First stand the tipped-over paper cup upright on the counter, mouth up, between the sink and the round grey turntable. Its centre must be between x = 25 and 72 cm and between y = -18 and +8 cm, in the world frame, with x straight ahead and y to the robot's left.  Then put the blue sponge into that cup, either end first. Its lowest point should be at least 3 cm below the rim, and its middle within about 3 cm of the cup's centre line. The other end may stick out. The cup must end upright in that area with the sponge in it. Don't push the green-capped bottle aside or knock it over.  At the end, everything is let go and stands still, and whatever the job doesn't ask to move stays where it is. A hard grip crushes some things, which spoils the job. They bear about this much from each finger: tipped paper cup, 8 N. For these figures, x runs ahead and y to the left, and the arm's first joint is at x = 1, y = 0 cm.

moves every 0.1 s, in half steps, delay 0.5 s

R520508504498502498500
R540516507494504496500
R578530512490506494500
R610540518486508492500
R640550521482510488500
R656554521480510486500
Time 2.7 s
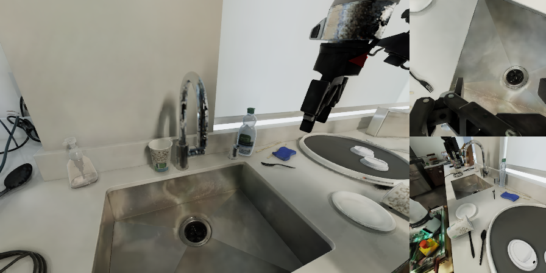C525 R562534339499600506424503435087e647461249

R664556519478510486500
R664556517478510486500
R662556515478510486500
R660556515478510486500
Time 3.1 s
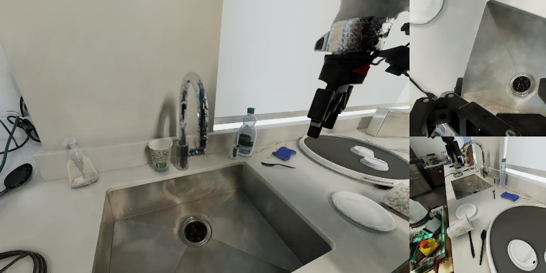C525 R572540342501600501421501438087e647461249

R658558517476510486500
R656560519474510487500
R656562521474510487500
R656562523474510487500
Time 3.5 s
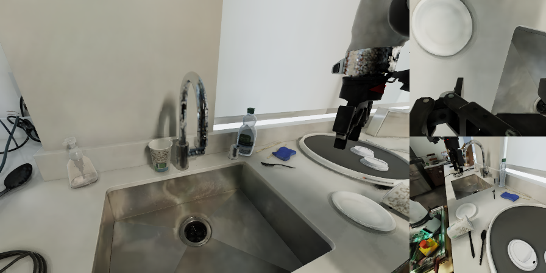C525 R596549346507599489417500444087e648461250

R655562525474510487500
R655560529474510487500
R637564533476508488500
R621570536480506490500
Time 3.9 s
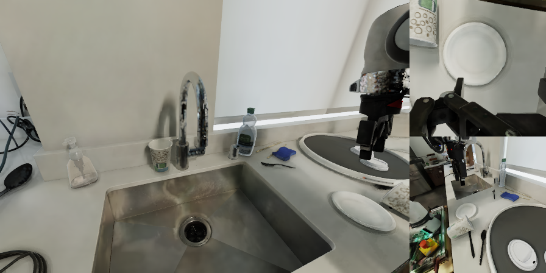C525 R620558349512597478413500450087e646460253

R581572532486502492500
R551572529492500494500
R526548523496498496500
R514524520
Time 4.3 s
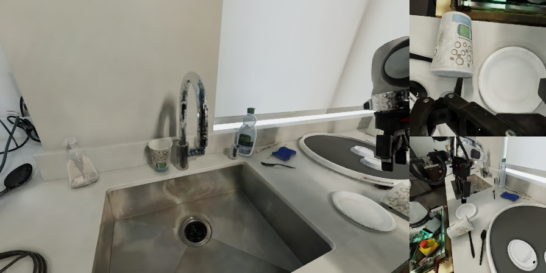C525 R643568350516592465410500456087e644458264

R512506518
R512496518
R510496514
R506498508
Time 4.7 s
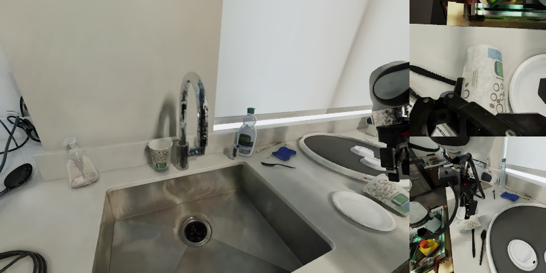C525 R655579352518589458409499460087e642458276

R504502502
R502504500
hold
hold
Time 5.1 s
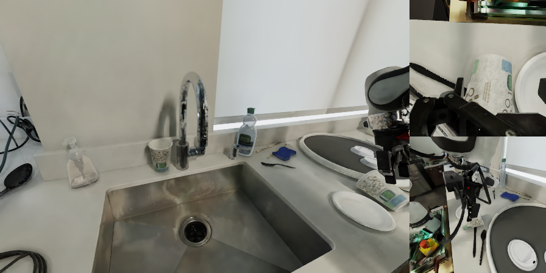C525 R656581354519589458409500459087e641458280

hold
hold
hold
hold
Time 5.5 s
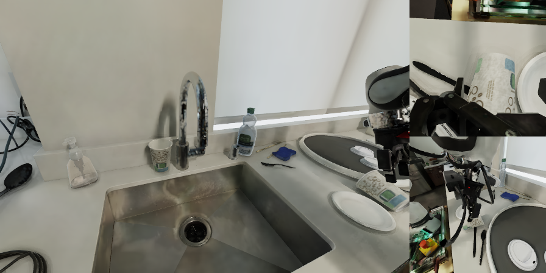C525 R656581355519589458409500458087e641458280

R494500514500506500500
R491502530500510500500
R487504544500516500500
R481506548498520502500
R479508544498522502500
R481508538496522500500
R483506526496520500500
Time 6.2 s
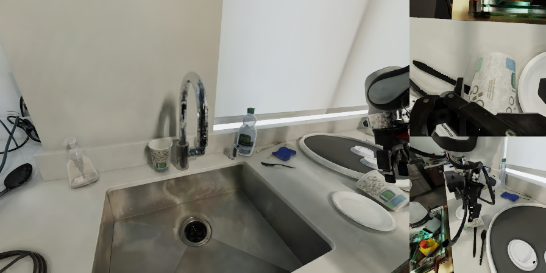C525 R656581356519589458409500458087e641458281

R482502520496518500500
R480500514496516500500
R480498512496516500500
R480496510496516500500
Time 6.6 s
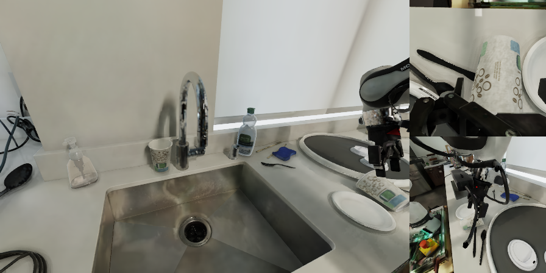C525 R656581362517589458407500463087e640459287

R480496510496516500500
R480496504496514500500
R482494498494514500500
R482494494494512500500
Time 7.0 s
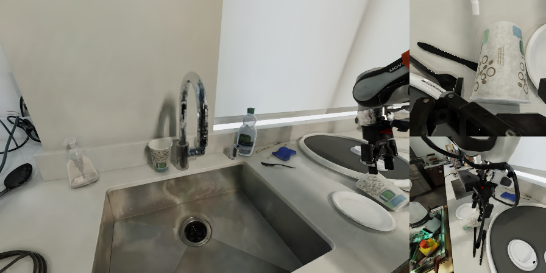C525 R655583367515589458406500467087e639460292

R484494490494510502500
R484494490494510502500
R484492488494510502500
R486494492496508500500
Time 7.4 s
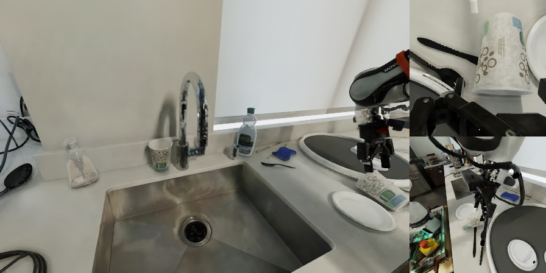C525 R655583370514590458405501469087e639461294

R490496496
R494498498
R494500498
R496500500
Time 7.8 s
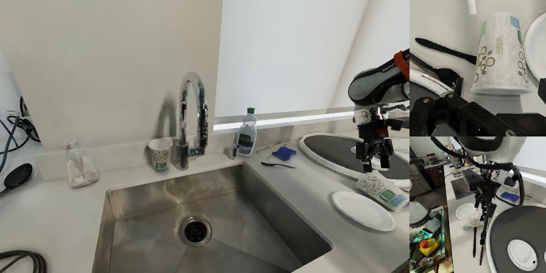C525 R654583369513589457404500471087e639461295

hold
hold
hold
hold
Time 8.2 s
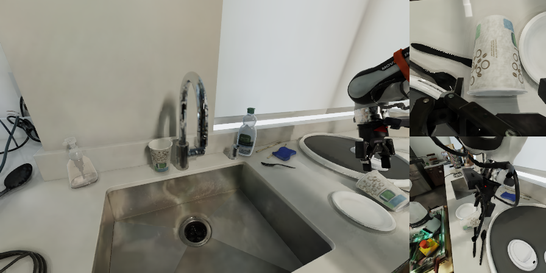C525 R653582369512589455403500474087e639461295

hold
hold
R504518490
R506536482
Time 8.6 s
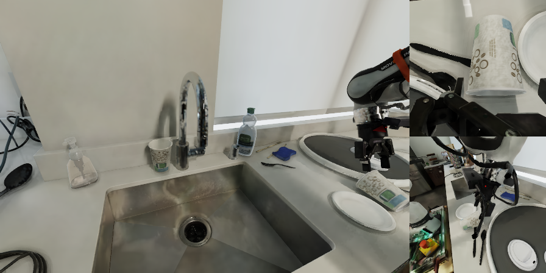C525 R653582369512589455403500474087e638461295

R506536482
R508544480
R510546484
R512546484506500500500
R512542486506500500500
R512536488506500500500
R512532490506500500500
R514530492508498500500
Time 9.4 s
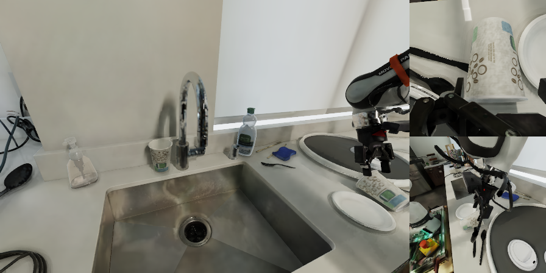C525 R653586366512587453403499474087e638462297

R514528492508498500500
R514528492508498500500
R514524492506498500500
R514520496506498500500
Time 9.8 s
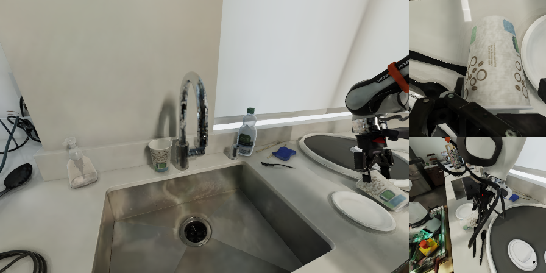C525 R653591364512587452403499474087e638462298

R514516498506498500500
R514514500506498500500
R514512500506498500500
R512512500506498500500
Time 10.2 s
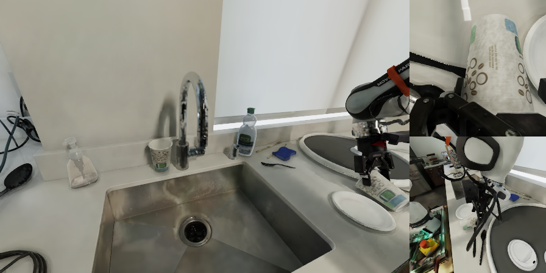C525 R653593363512587453403499474087e638462298

R512510498
R510506498
R506500498
R502498498
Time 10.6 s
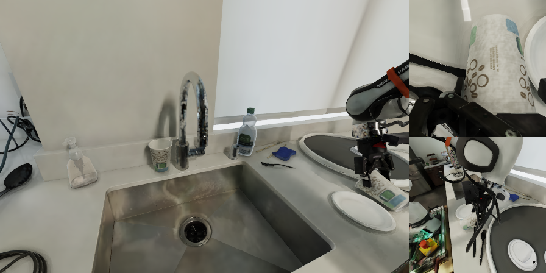C525 R653594362512587453403499474087e638462298

R500496498
R500494498
R498494498
R498494498
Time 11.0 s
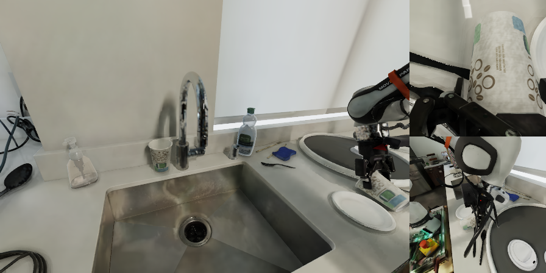C525 R654596362512588455403500474087e638462298

R498496498
hold
hold
hold
hold
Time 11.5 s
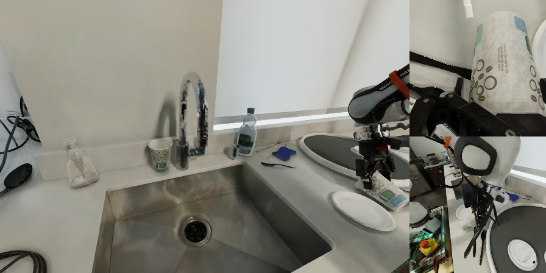C525 R655596362512588455403500474087e638462298

hold
R500500500500500500490
R500500500500500500490
R500500500500500500492
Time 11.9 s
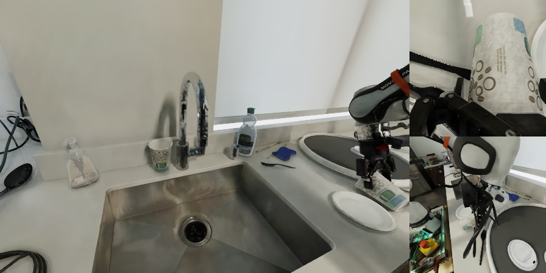C525 R655595362512589455404500473087e638462297

hold
hold
hold
hold
hold
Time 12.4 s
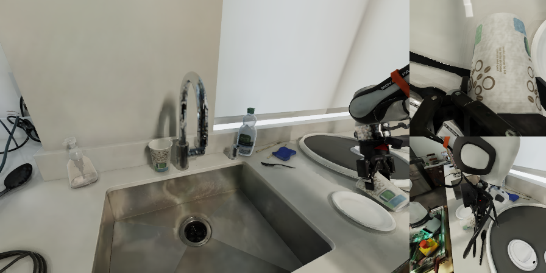C525 R655595362512589455404500473077e638462297

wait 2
R500496500
R500490500
R500484500
R500478500
R500482498
R500484496
R500488494
R502492494
R502492492
R502492492
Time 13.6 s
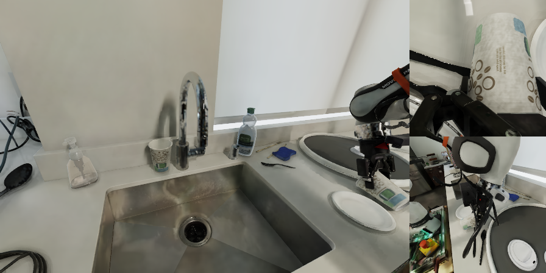C525 R655594363512589456404500473077e639462297

R500494496
R500494498
R500496502
hold
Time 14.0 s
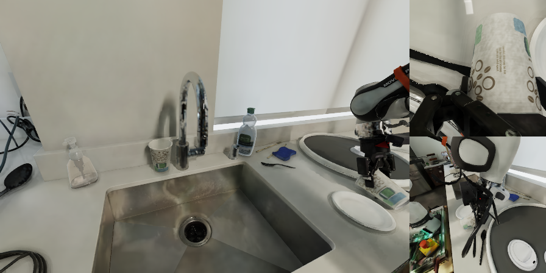C525 R654594363512589457404500473077e639462296

hold
hold
hold
hold
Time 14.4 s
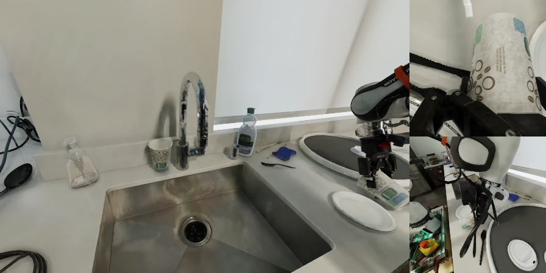C525 R655593362512589455404500473077e639461295

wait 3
R498500498506494504500
R496498494514488506500
R492492488528478511500
R486488482542470515500
R481482472550462523500
R479476466557458527500
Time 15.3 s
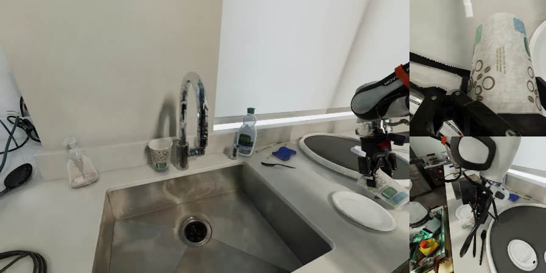C525 R655592362512589456404500473077e639461295

R481474464559456533500
R481472464559454535500
R483474470557452539500
R482474478555452541500
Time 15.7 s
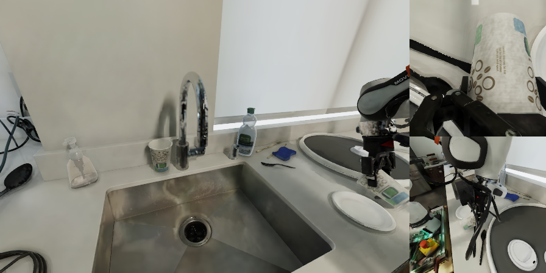C525 R654592363513593466407499462077e640460288

R478474490553452545500
R470474503549452547500
R464474521545452551500
R461474535543452553500
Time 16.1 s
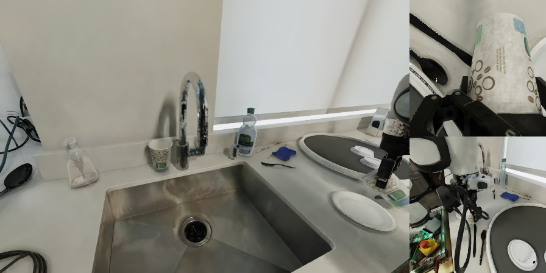C525 R653588360503600491419497442077e646458266

R457476553539452553500
R457478567535454553500
R454478583529454553500
R450478589525452553500
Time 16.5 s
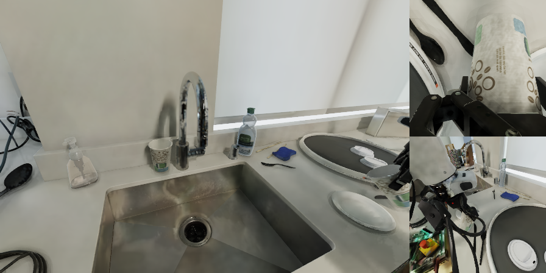C525 R653585358483598510437497422077e656463249

R430480595519452552500
R414482598515454552500
R400486586511460544500
R395490572507466538500
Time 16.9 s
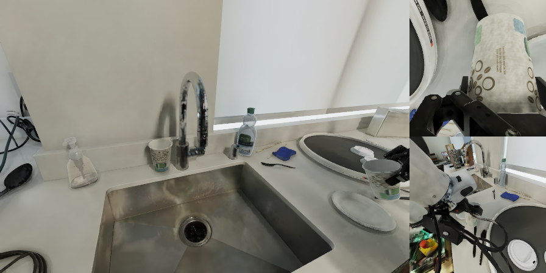C525 R648582364454587518460498408077e671469248

R409492554505476530500
R425492540505484526500
R457492527504494520500
R478490518502500516500
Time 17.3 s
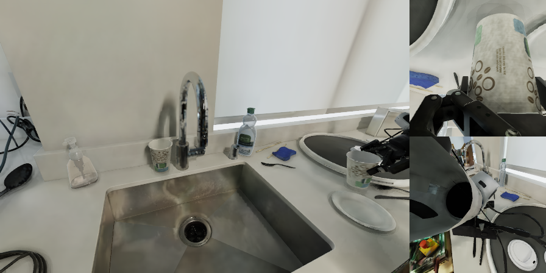C525 R638581376430571510485499401077e687474265

R494490514502502512500
R498490512502504510500
R498490510502504508500
R496492510502504508500
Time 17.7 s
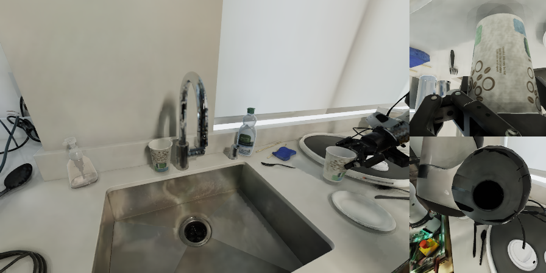C525 R624581383422563500500500400077e693480280

R498494508502502506500
R498496506
R498498504
hold
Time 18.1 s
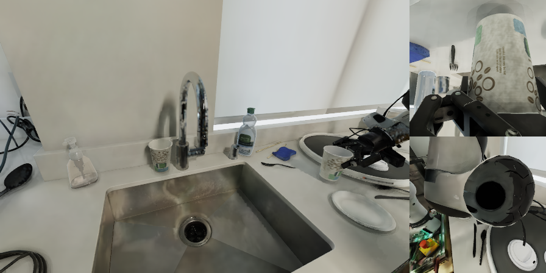C525 R623581383420560499501500400077e695482282

hold
hold
hold
hold
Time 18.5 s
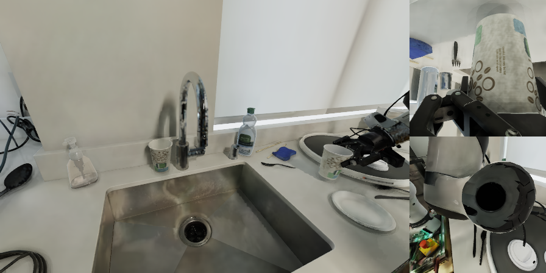C525 R623580384419558501500501400077e696483281

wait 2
R502512500
R502518500
R502524500
R502522502
R502522504
R502520506
R502522508
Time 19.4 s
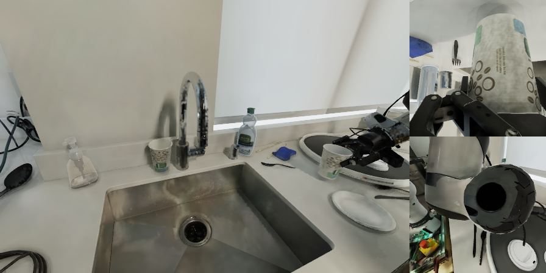C525 R622580384418558500500501400077e696484282

R500518508
R500512506
R500508506
R500506506502502498510
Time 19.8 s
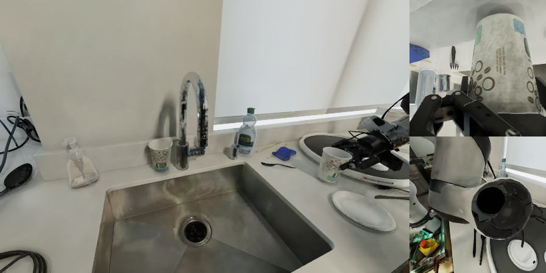C525 R623583384418557500501500400077e697484283

R502504506502502498510
R502504506502502498508
R500504504
R500504502
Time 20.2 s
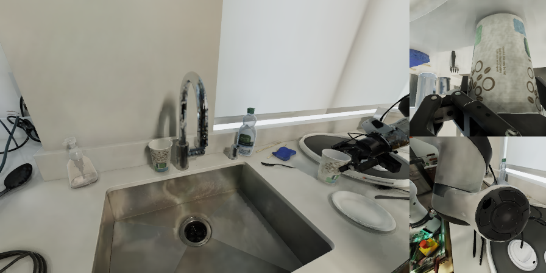C525 R623585384418557499501500400077e697485284

hold
hold
hold
hold
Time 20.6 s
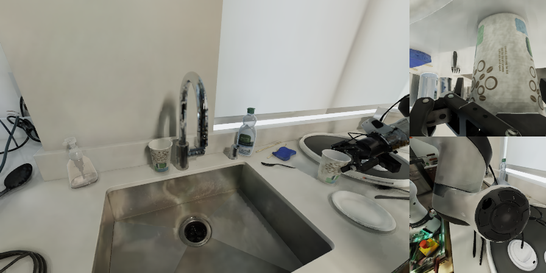C525 R623585384418558500500500400088e697485284

hold
hold
hold
hold
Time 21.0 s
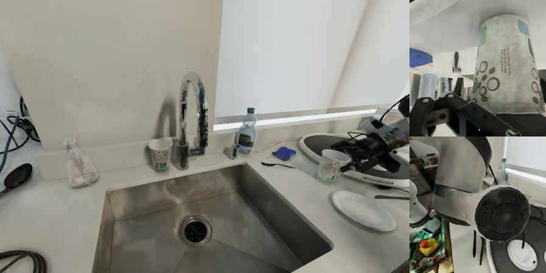C525 R623586385418558501500502400088e698485284

hold
hold
hold
R522496496
R544494493
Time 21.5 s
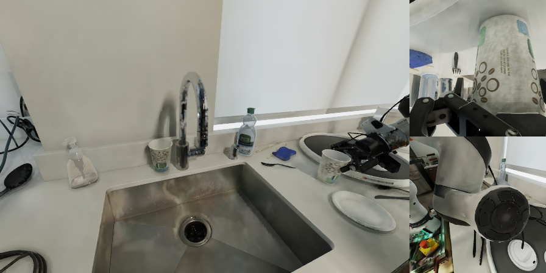C525 R623586385418558501500501400088e698486284

R568490493
R586484492
R578468516502492494500
R565454541504488486500
R540434573507480474500
R520420596509474462500
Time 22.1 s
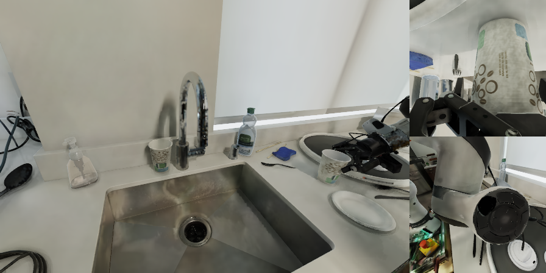C525 R625586385419559502499501400088e698486283

R508406614511470450500
R505398626511466440500
R491406626513464432500
R482416622514464426500
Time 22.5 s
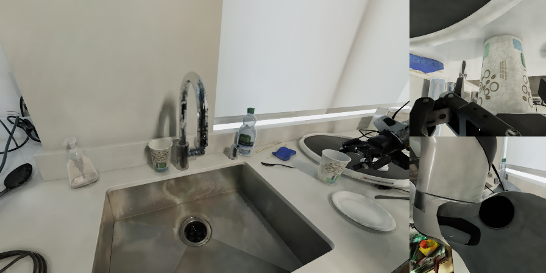C525 R636583388421562503499504400088e698485282

R458450603516464422500
R438478583518464422500
R415514552516464424500
R401538530517468428500
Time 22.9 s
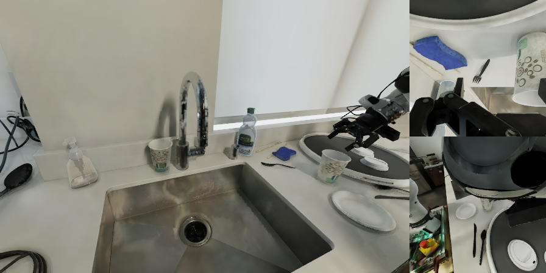C525 R636572406436577500514511402088e691482293

R394552518519470434500
R394558514521474438500
R414564510517478448500
R434570507515484458500
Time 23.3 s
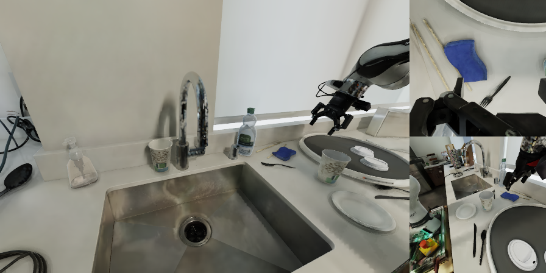C525 R626568422469595500536512408088e675477308

R468566511509490474500
R492564512506496486500
R508542516
R514520516
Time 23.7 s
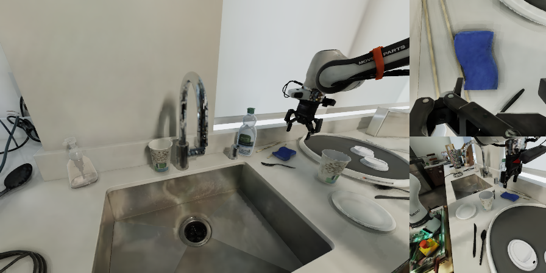C525 R606578424502600506555504416088e659477319

R512502514
R508490512
R506484512
R506484512
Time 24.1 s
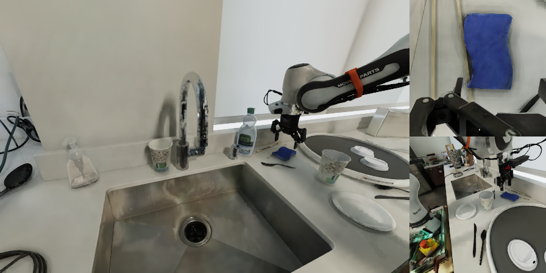C525 R598589423517598511560499420088e652480325

R506486510
R504488506
R504492502
R504496498
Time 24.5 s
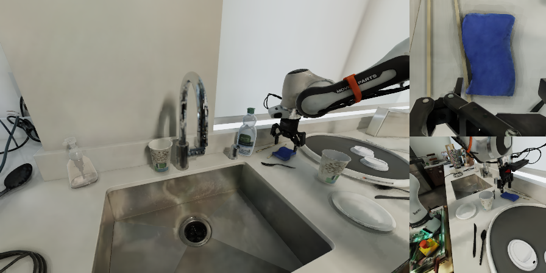C525 R599592424517598511560499420088e652481326

R504498496
R504498496
R504498496
R504498496
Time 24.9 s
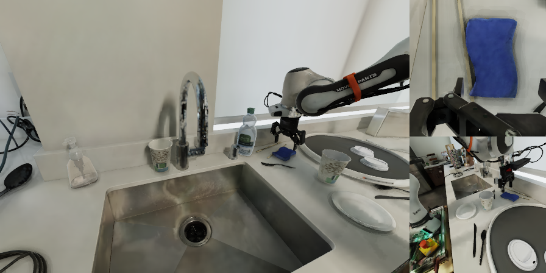C525 R599591425516598512560500420088e652481326

R504498496
R504500494
R502500494
R502502494
R502502494
R502502494
R500500496
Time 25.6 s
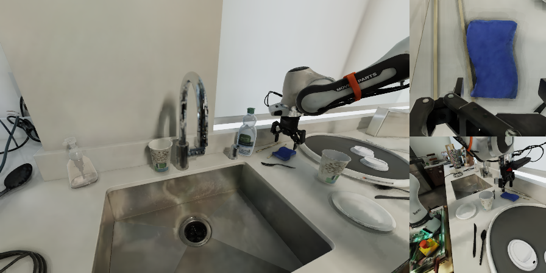C525 R599590426516598512560500420088e652481326

hold
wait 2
R500518498
R500534500
R498534502
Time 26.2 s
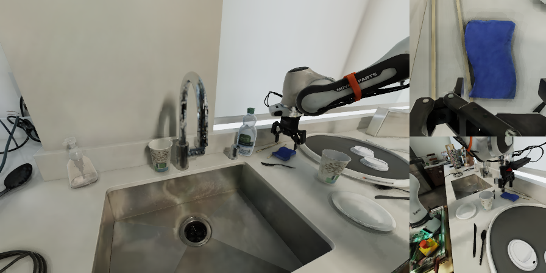C525 R600591425517598512560499420088e652481326

R494538506
R488540512
R486542514
R484542518504498504500
R482542520506498506500
R482534520506498506500
R482532520506498506500
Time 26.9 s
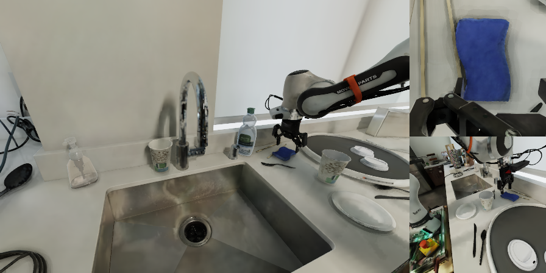C525 R601594423518598510559497420088e652481326

R482532520506498506500
R480534520506500506500
R480530520506500506500
R480526520506498506500
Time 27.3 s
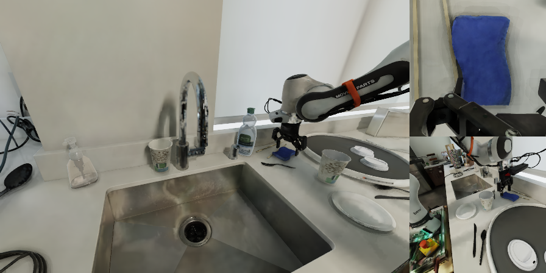C525 R602597423519598509559496420088e652483328

R482520520506498506500
R482518520506498506500
R482516520506498504500
R482516520506498504500
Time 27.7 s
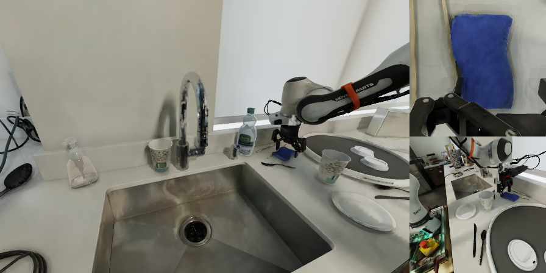C525 R602599423519598509559496420088e653484329

R484516518506500504500
R488512514
R494506512
R498500508
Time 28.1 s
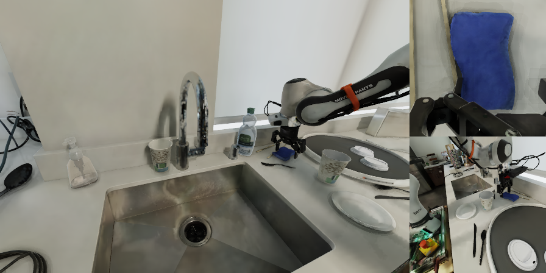C525 R602600423518598509560496420088e653485329

R500496506
R500496502
hold
hold
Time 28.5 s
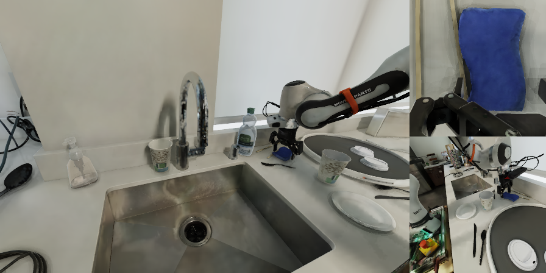C525 R600603424517598512560499420088e653486331

R502498498
R504498498
R504498498
R504498498
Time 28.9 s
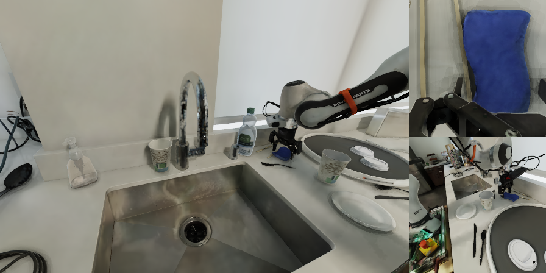C525 R599603426516598512560500420088e654487331

R504498498
R504498498
R504498498
R502498498498500500460
R502498498498500500460
R502498498498500500460
R502498498498500500460
R502498498498500500460
R502500494498500500460
R502500494498498500460
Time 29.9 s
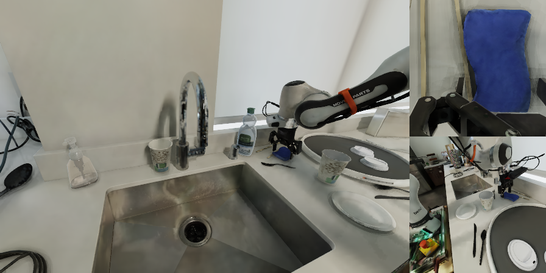C525 R599603426516598512560500420080e653487331

R502500494498498500460
R500500494
R500500496
R500500496
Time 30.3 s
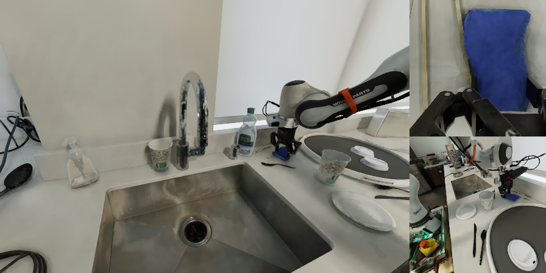C525 R599602426516598512560500420058e653487331

R498500496
R498480496494498504490
R498460496490496508490
R500428494482494514490
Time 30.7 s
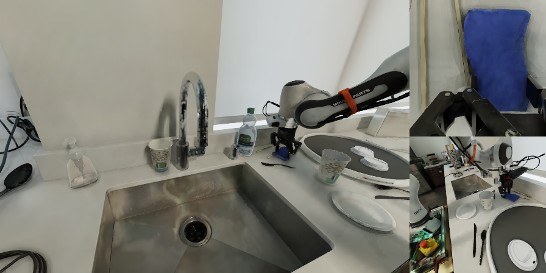C525 R600602426517598512559500420058e653487331

R504400496478492518490
R514382482467486527490
R521372468459484535490
R533384449453480541490
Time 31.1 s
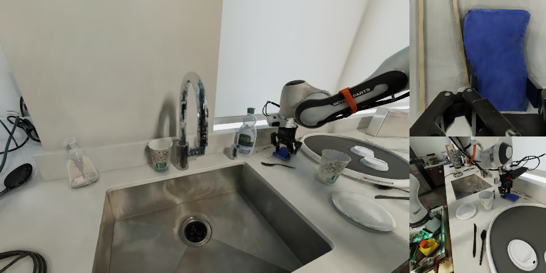C525 R600602425516598511560499420058e654487331

R537400439449480545490
R537418431447480549490
R535428431445480551490
R533432431443480553490
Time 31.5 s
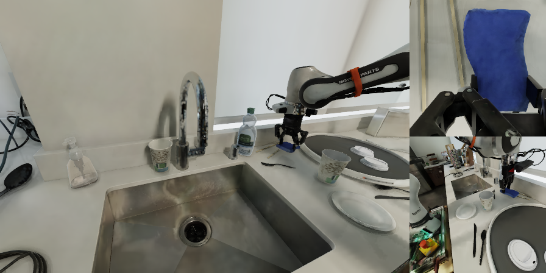C525 R601588421506600497564494423058e659485328

R531432433443480553490
R531430435443482553490
R533428437443482553490
R535426437443484551490
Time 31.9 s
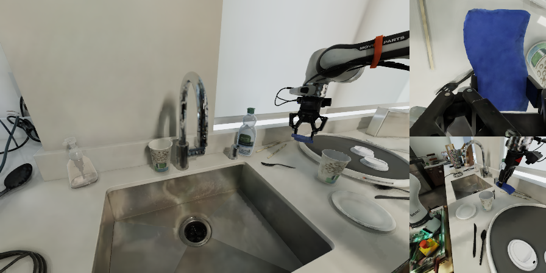C525 R609571410489595470573487433058e667485324

R539426439443484549490
R537442445449486545490
R533460451455486541490
R525488463465490533490
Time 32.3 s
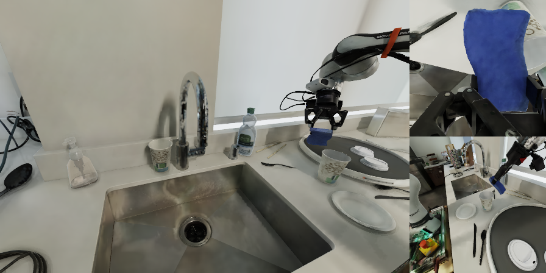C525 R616560396474577441583487446058e674493327

R519508472470492525490
R510512488482496514490
R502508498488500508490
R498502504494500504490
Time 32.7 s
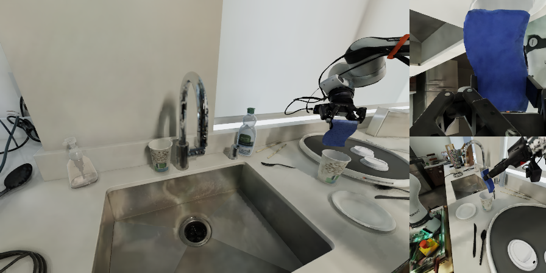C525 R623549384466550420590493457058e679502330

R498498508
R498498508
R498500510
R496502508
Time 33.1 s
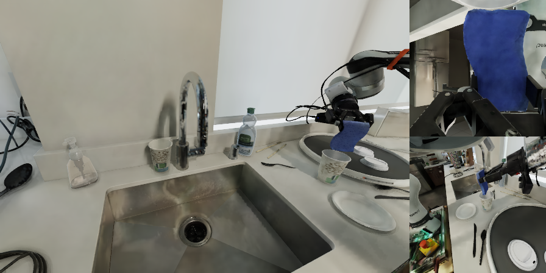C525 R626549379465534413592499462058e682509332

R496502506
R496504504
R498502504
hold
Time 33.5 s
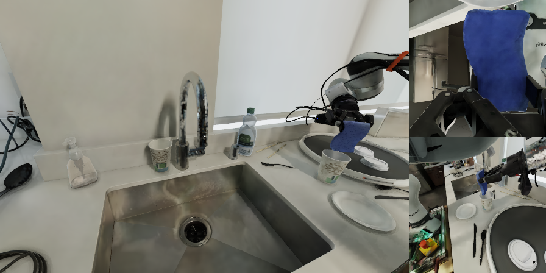C525 R626549379464533412593500462058e683511332

hold
hold
hold
hold
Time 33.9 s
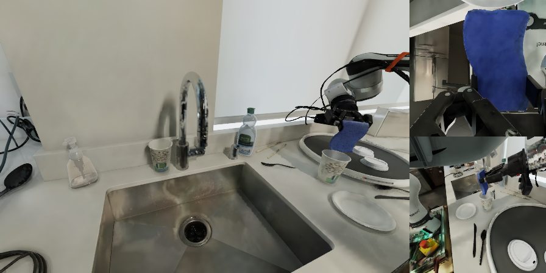C525 R626549379464532412593501462058e682512333

hold
hold
R500520498
R500538498
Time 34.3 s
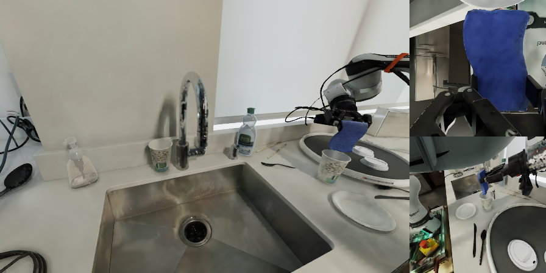C525 R626549380464531412592500462058e682512334

R500558498
R498572498
R494564500
R492562500
R492556502506502502490
R492552502506502502490
R494548502506502502490
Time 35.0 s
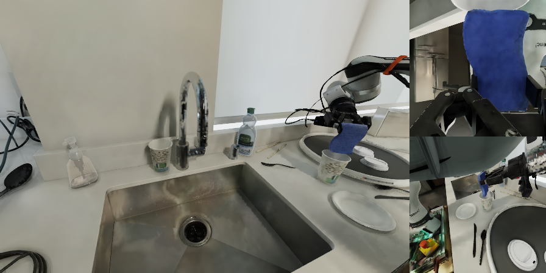C525 R627552380465531412593498462058e682514334

R494538500508502502490
R496536500508500502490
R496536500508500502490
R496538500508500502490
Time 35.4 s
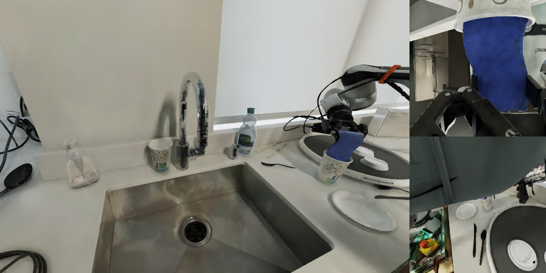C525 R627559380465530411593498462058e683518335

R496540500508500502490
R496540500508500504490
R496534500508500504490
R496528500508500504490
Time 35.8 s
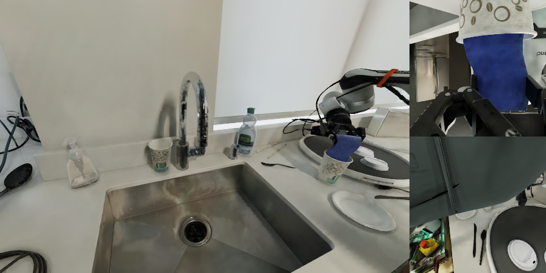C525 R626562380464530411592497462058e684520335

R498524500508500504490
R498522502508500504490
R498522502508500504490
R500518500506500502490
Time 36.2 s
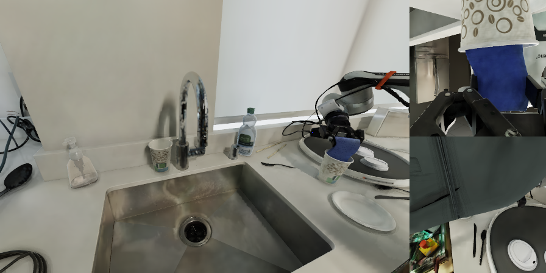C525 R626564380464530411592496462057e684520335

R500512498
R502504496
R504500498
R504498498
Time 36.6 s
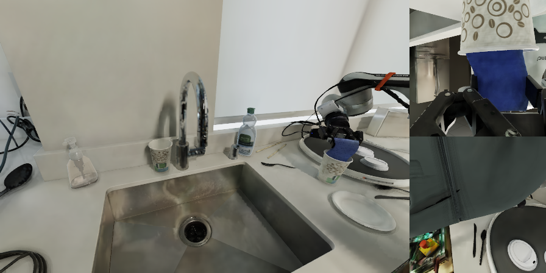C525 R626566380464530412592498462057e684521335

R504496498
R502496500
hold
hold
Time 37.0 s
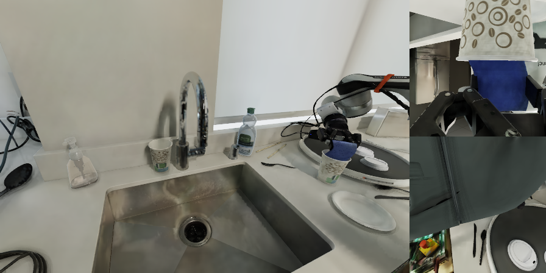C525 R625568380464531412592500461057e684521335

hold
hold
hold
hold
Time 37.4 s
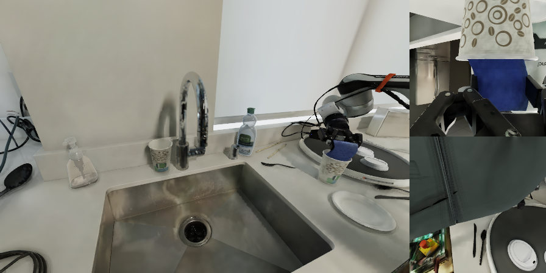C525 R626568380464532413592499461057e685520335

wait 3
R498500500500500500531
R498500500500500500531
R498500500500500500531
R498500500500500500522
R500500500500500500513
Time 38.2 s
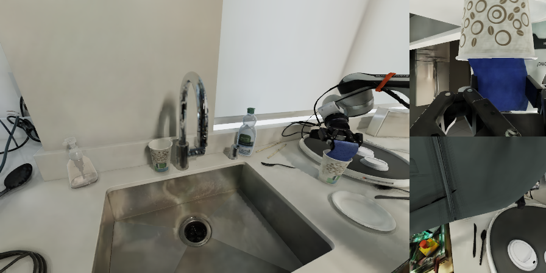C525 R626568380464532413592499462057e685520334

hold
hold
hold
hold
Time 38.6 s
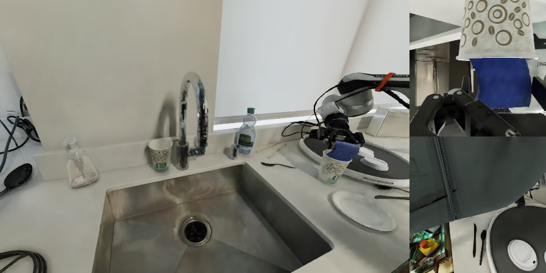C525 R626568380464532412592499462079e685520335

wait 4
R504488510
R508476520
R515454538
R521434550
R525420555
R523414560
R519424554
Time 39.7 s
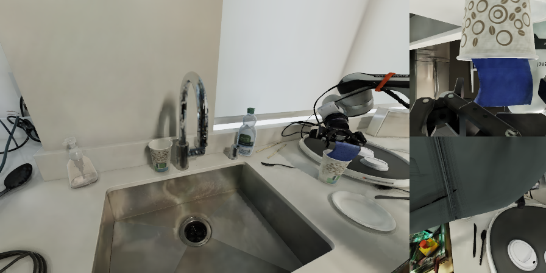C525 R626568380464533413592499461088e684520335

R517436546494500502500
R511462530492502504500
R508484518492502504500
R508500508490502504500
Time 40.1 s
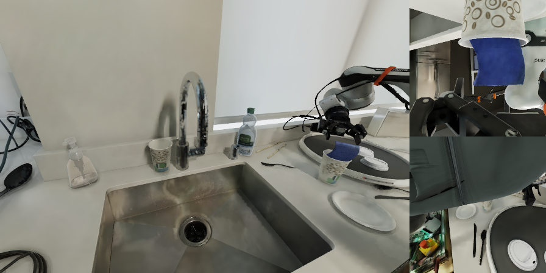C525 R629561386464534413592499461088e679520338

R510504502490502504500
R510506500490502502500
R508504498492502502500
R504502500492502500500
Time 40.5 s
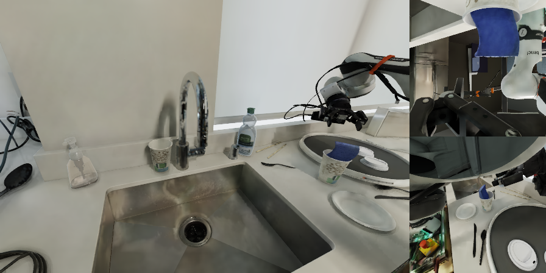C525 R630551392465536414593499463088e669520343

hold
R498496500
R496494500
R498492500
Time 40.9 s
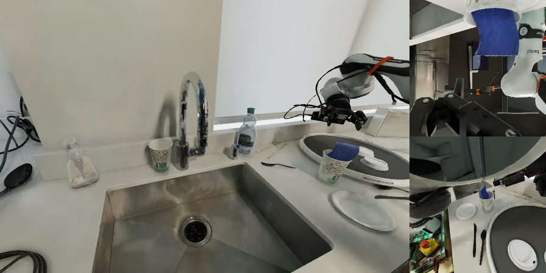C525 R631551393465535413593500462088e667522345

R500492500
R500494498
R498494498
R498496498
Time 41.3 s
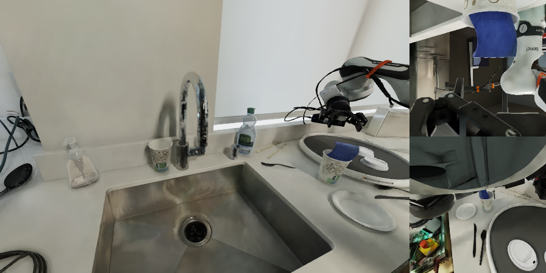C525 R632552393464532412592499462088e666525346

hold
hold
hold
hold
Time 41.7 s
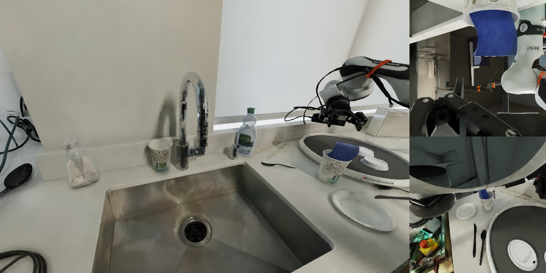C525 R631552393464532412592498461088e665525346

hold
hold
hold
hold
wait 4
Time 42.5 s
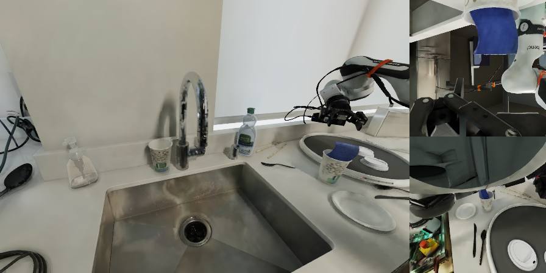C525 R631551393464532412592499461088e666525346

hold
hold
hold
hold
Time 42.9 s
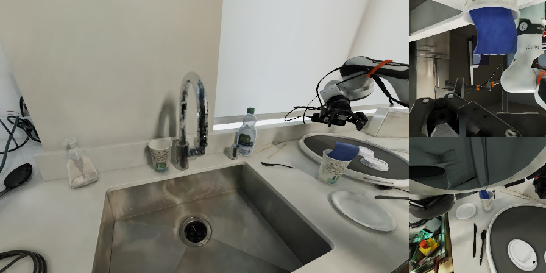C525 R631551393464531412592499462088e666525346

done
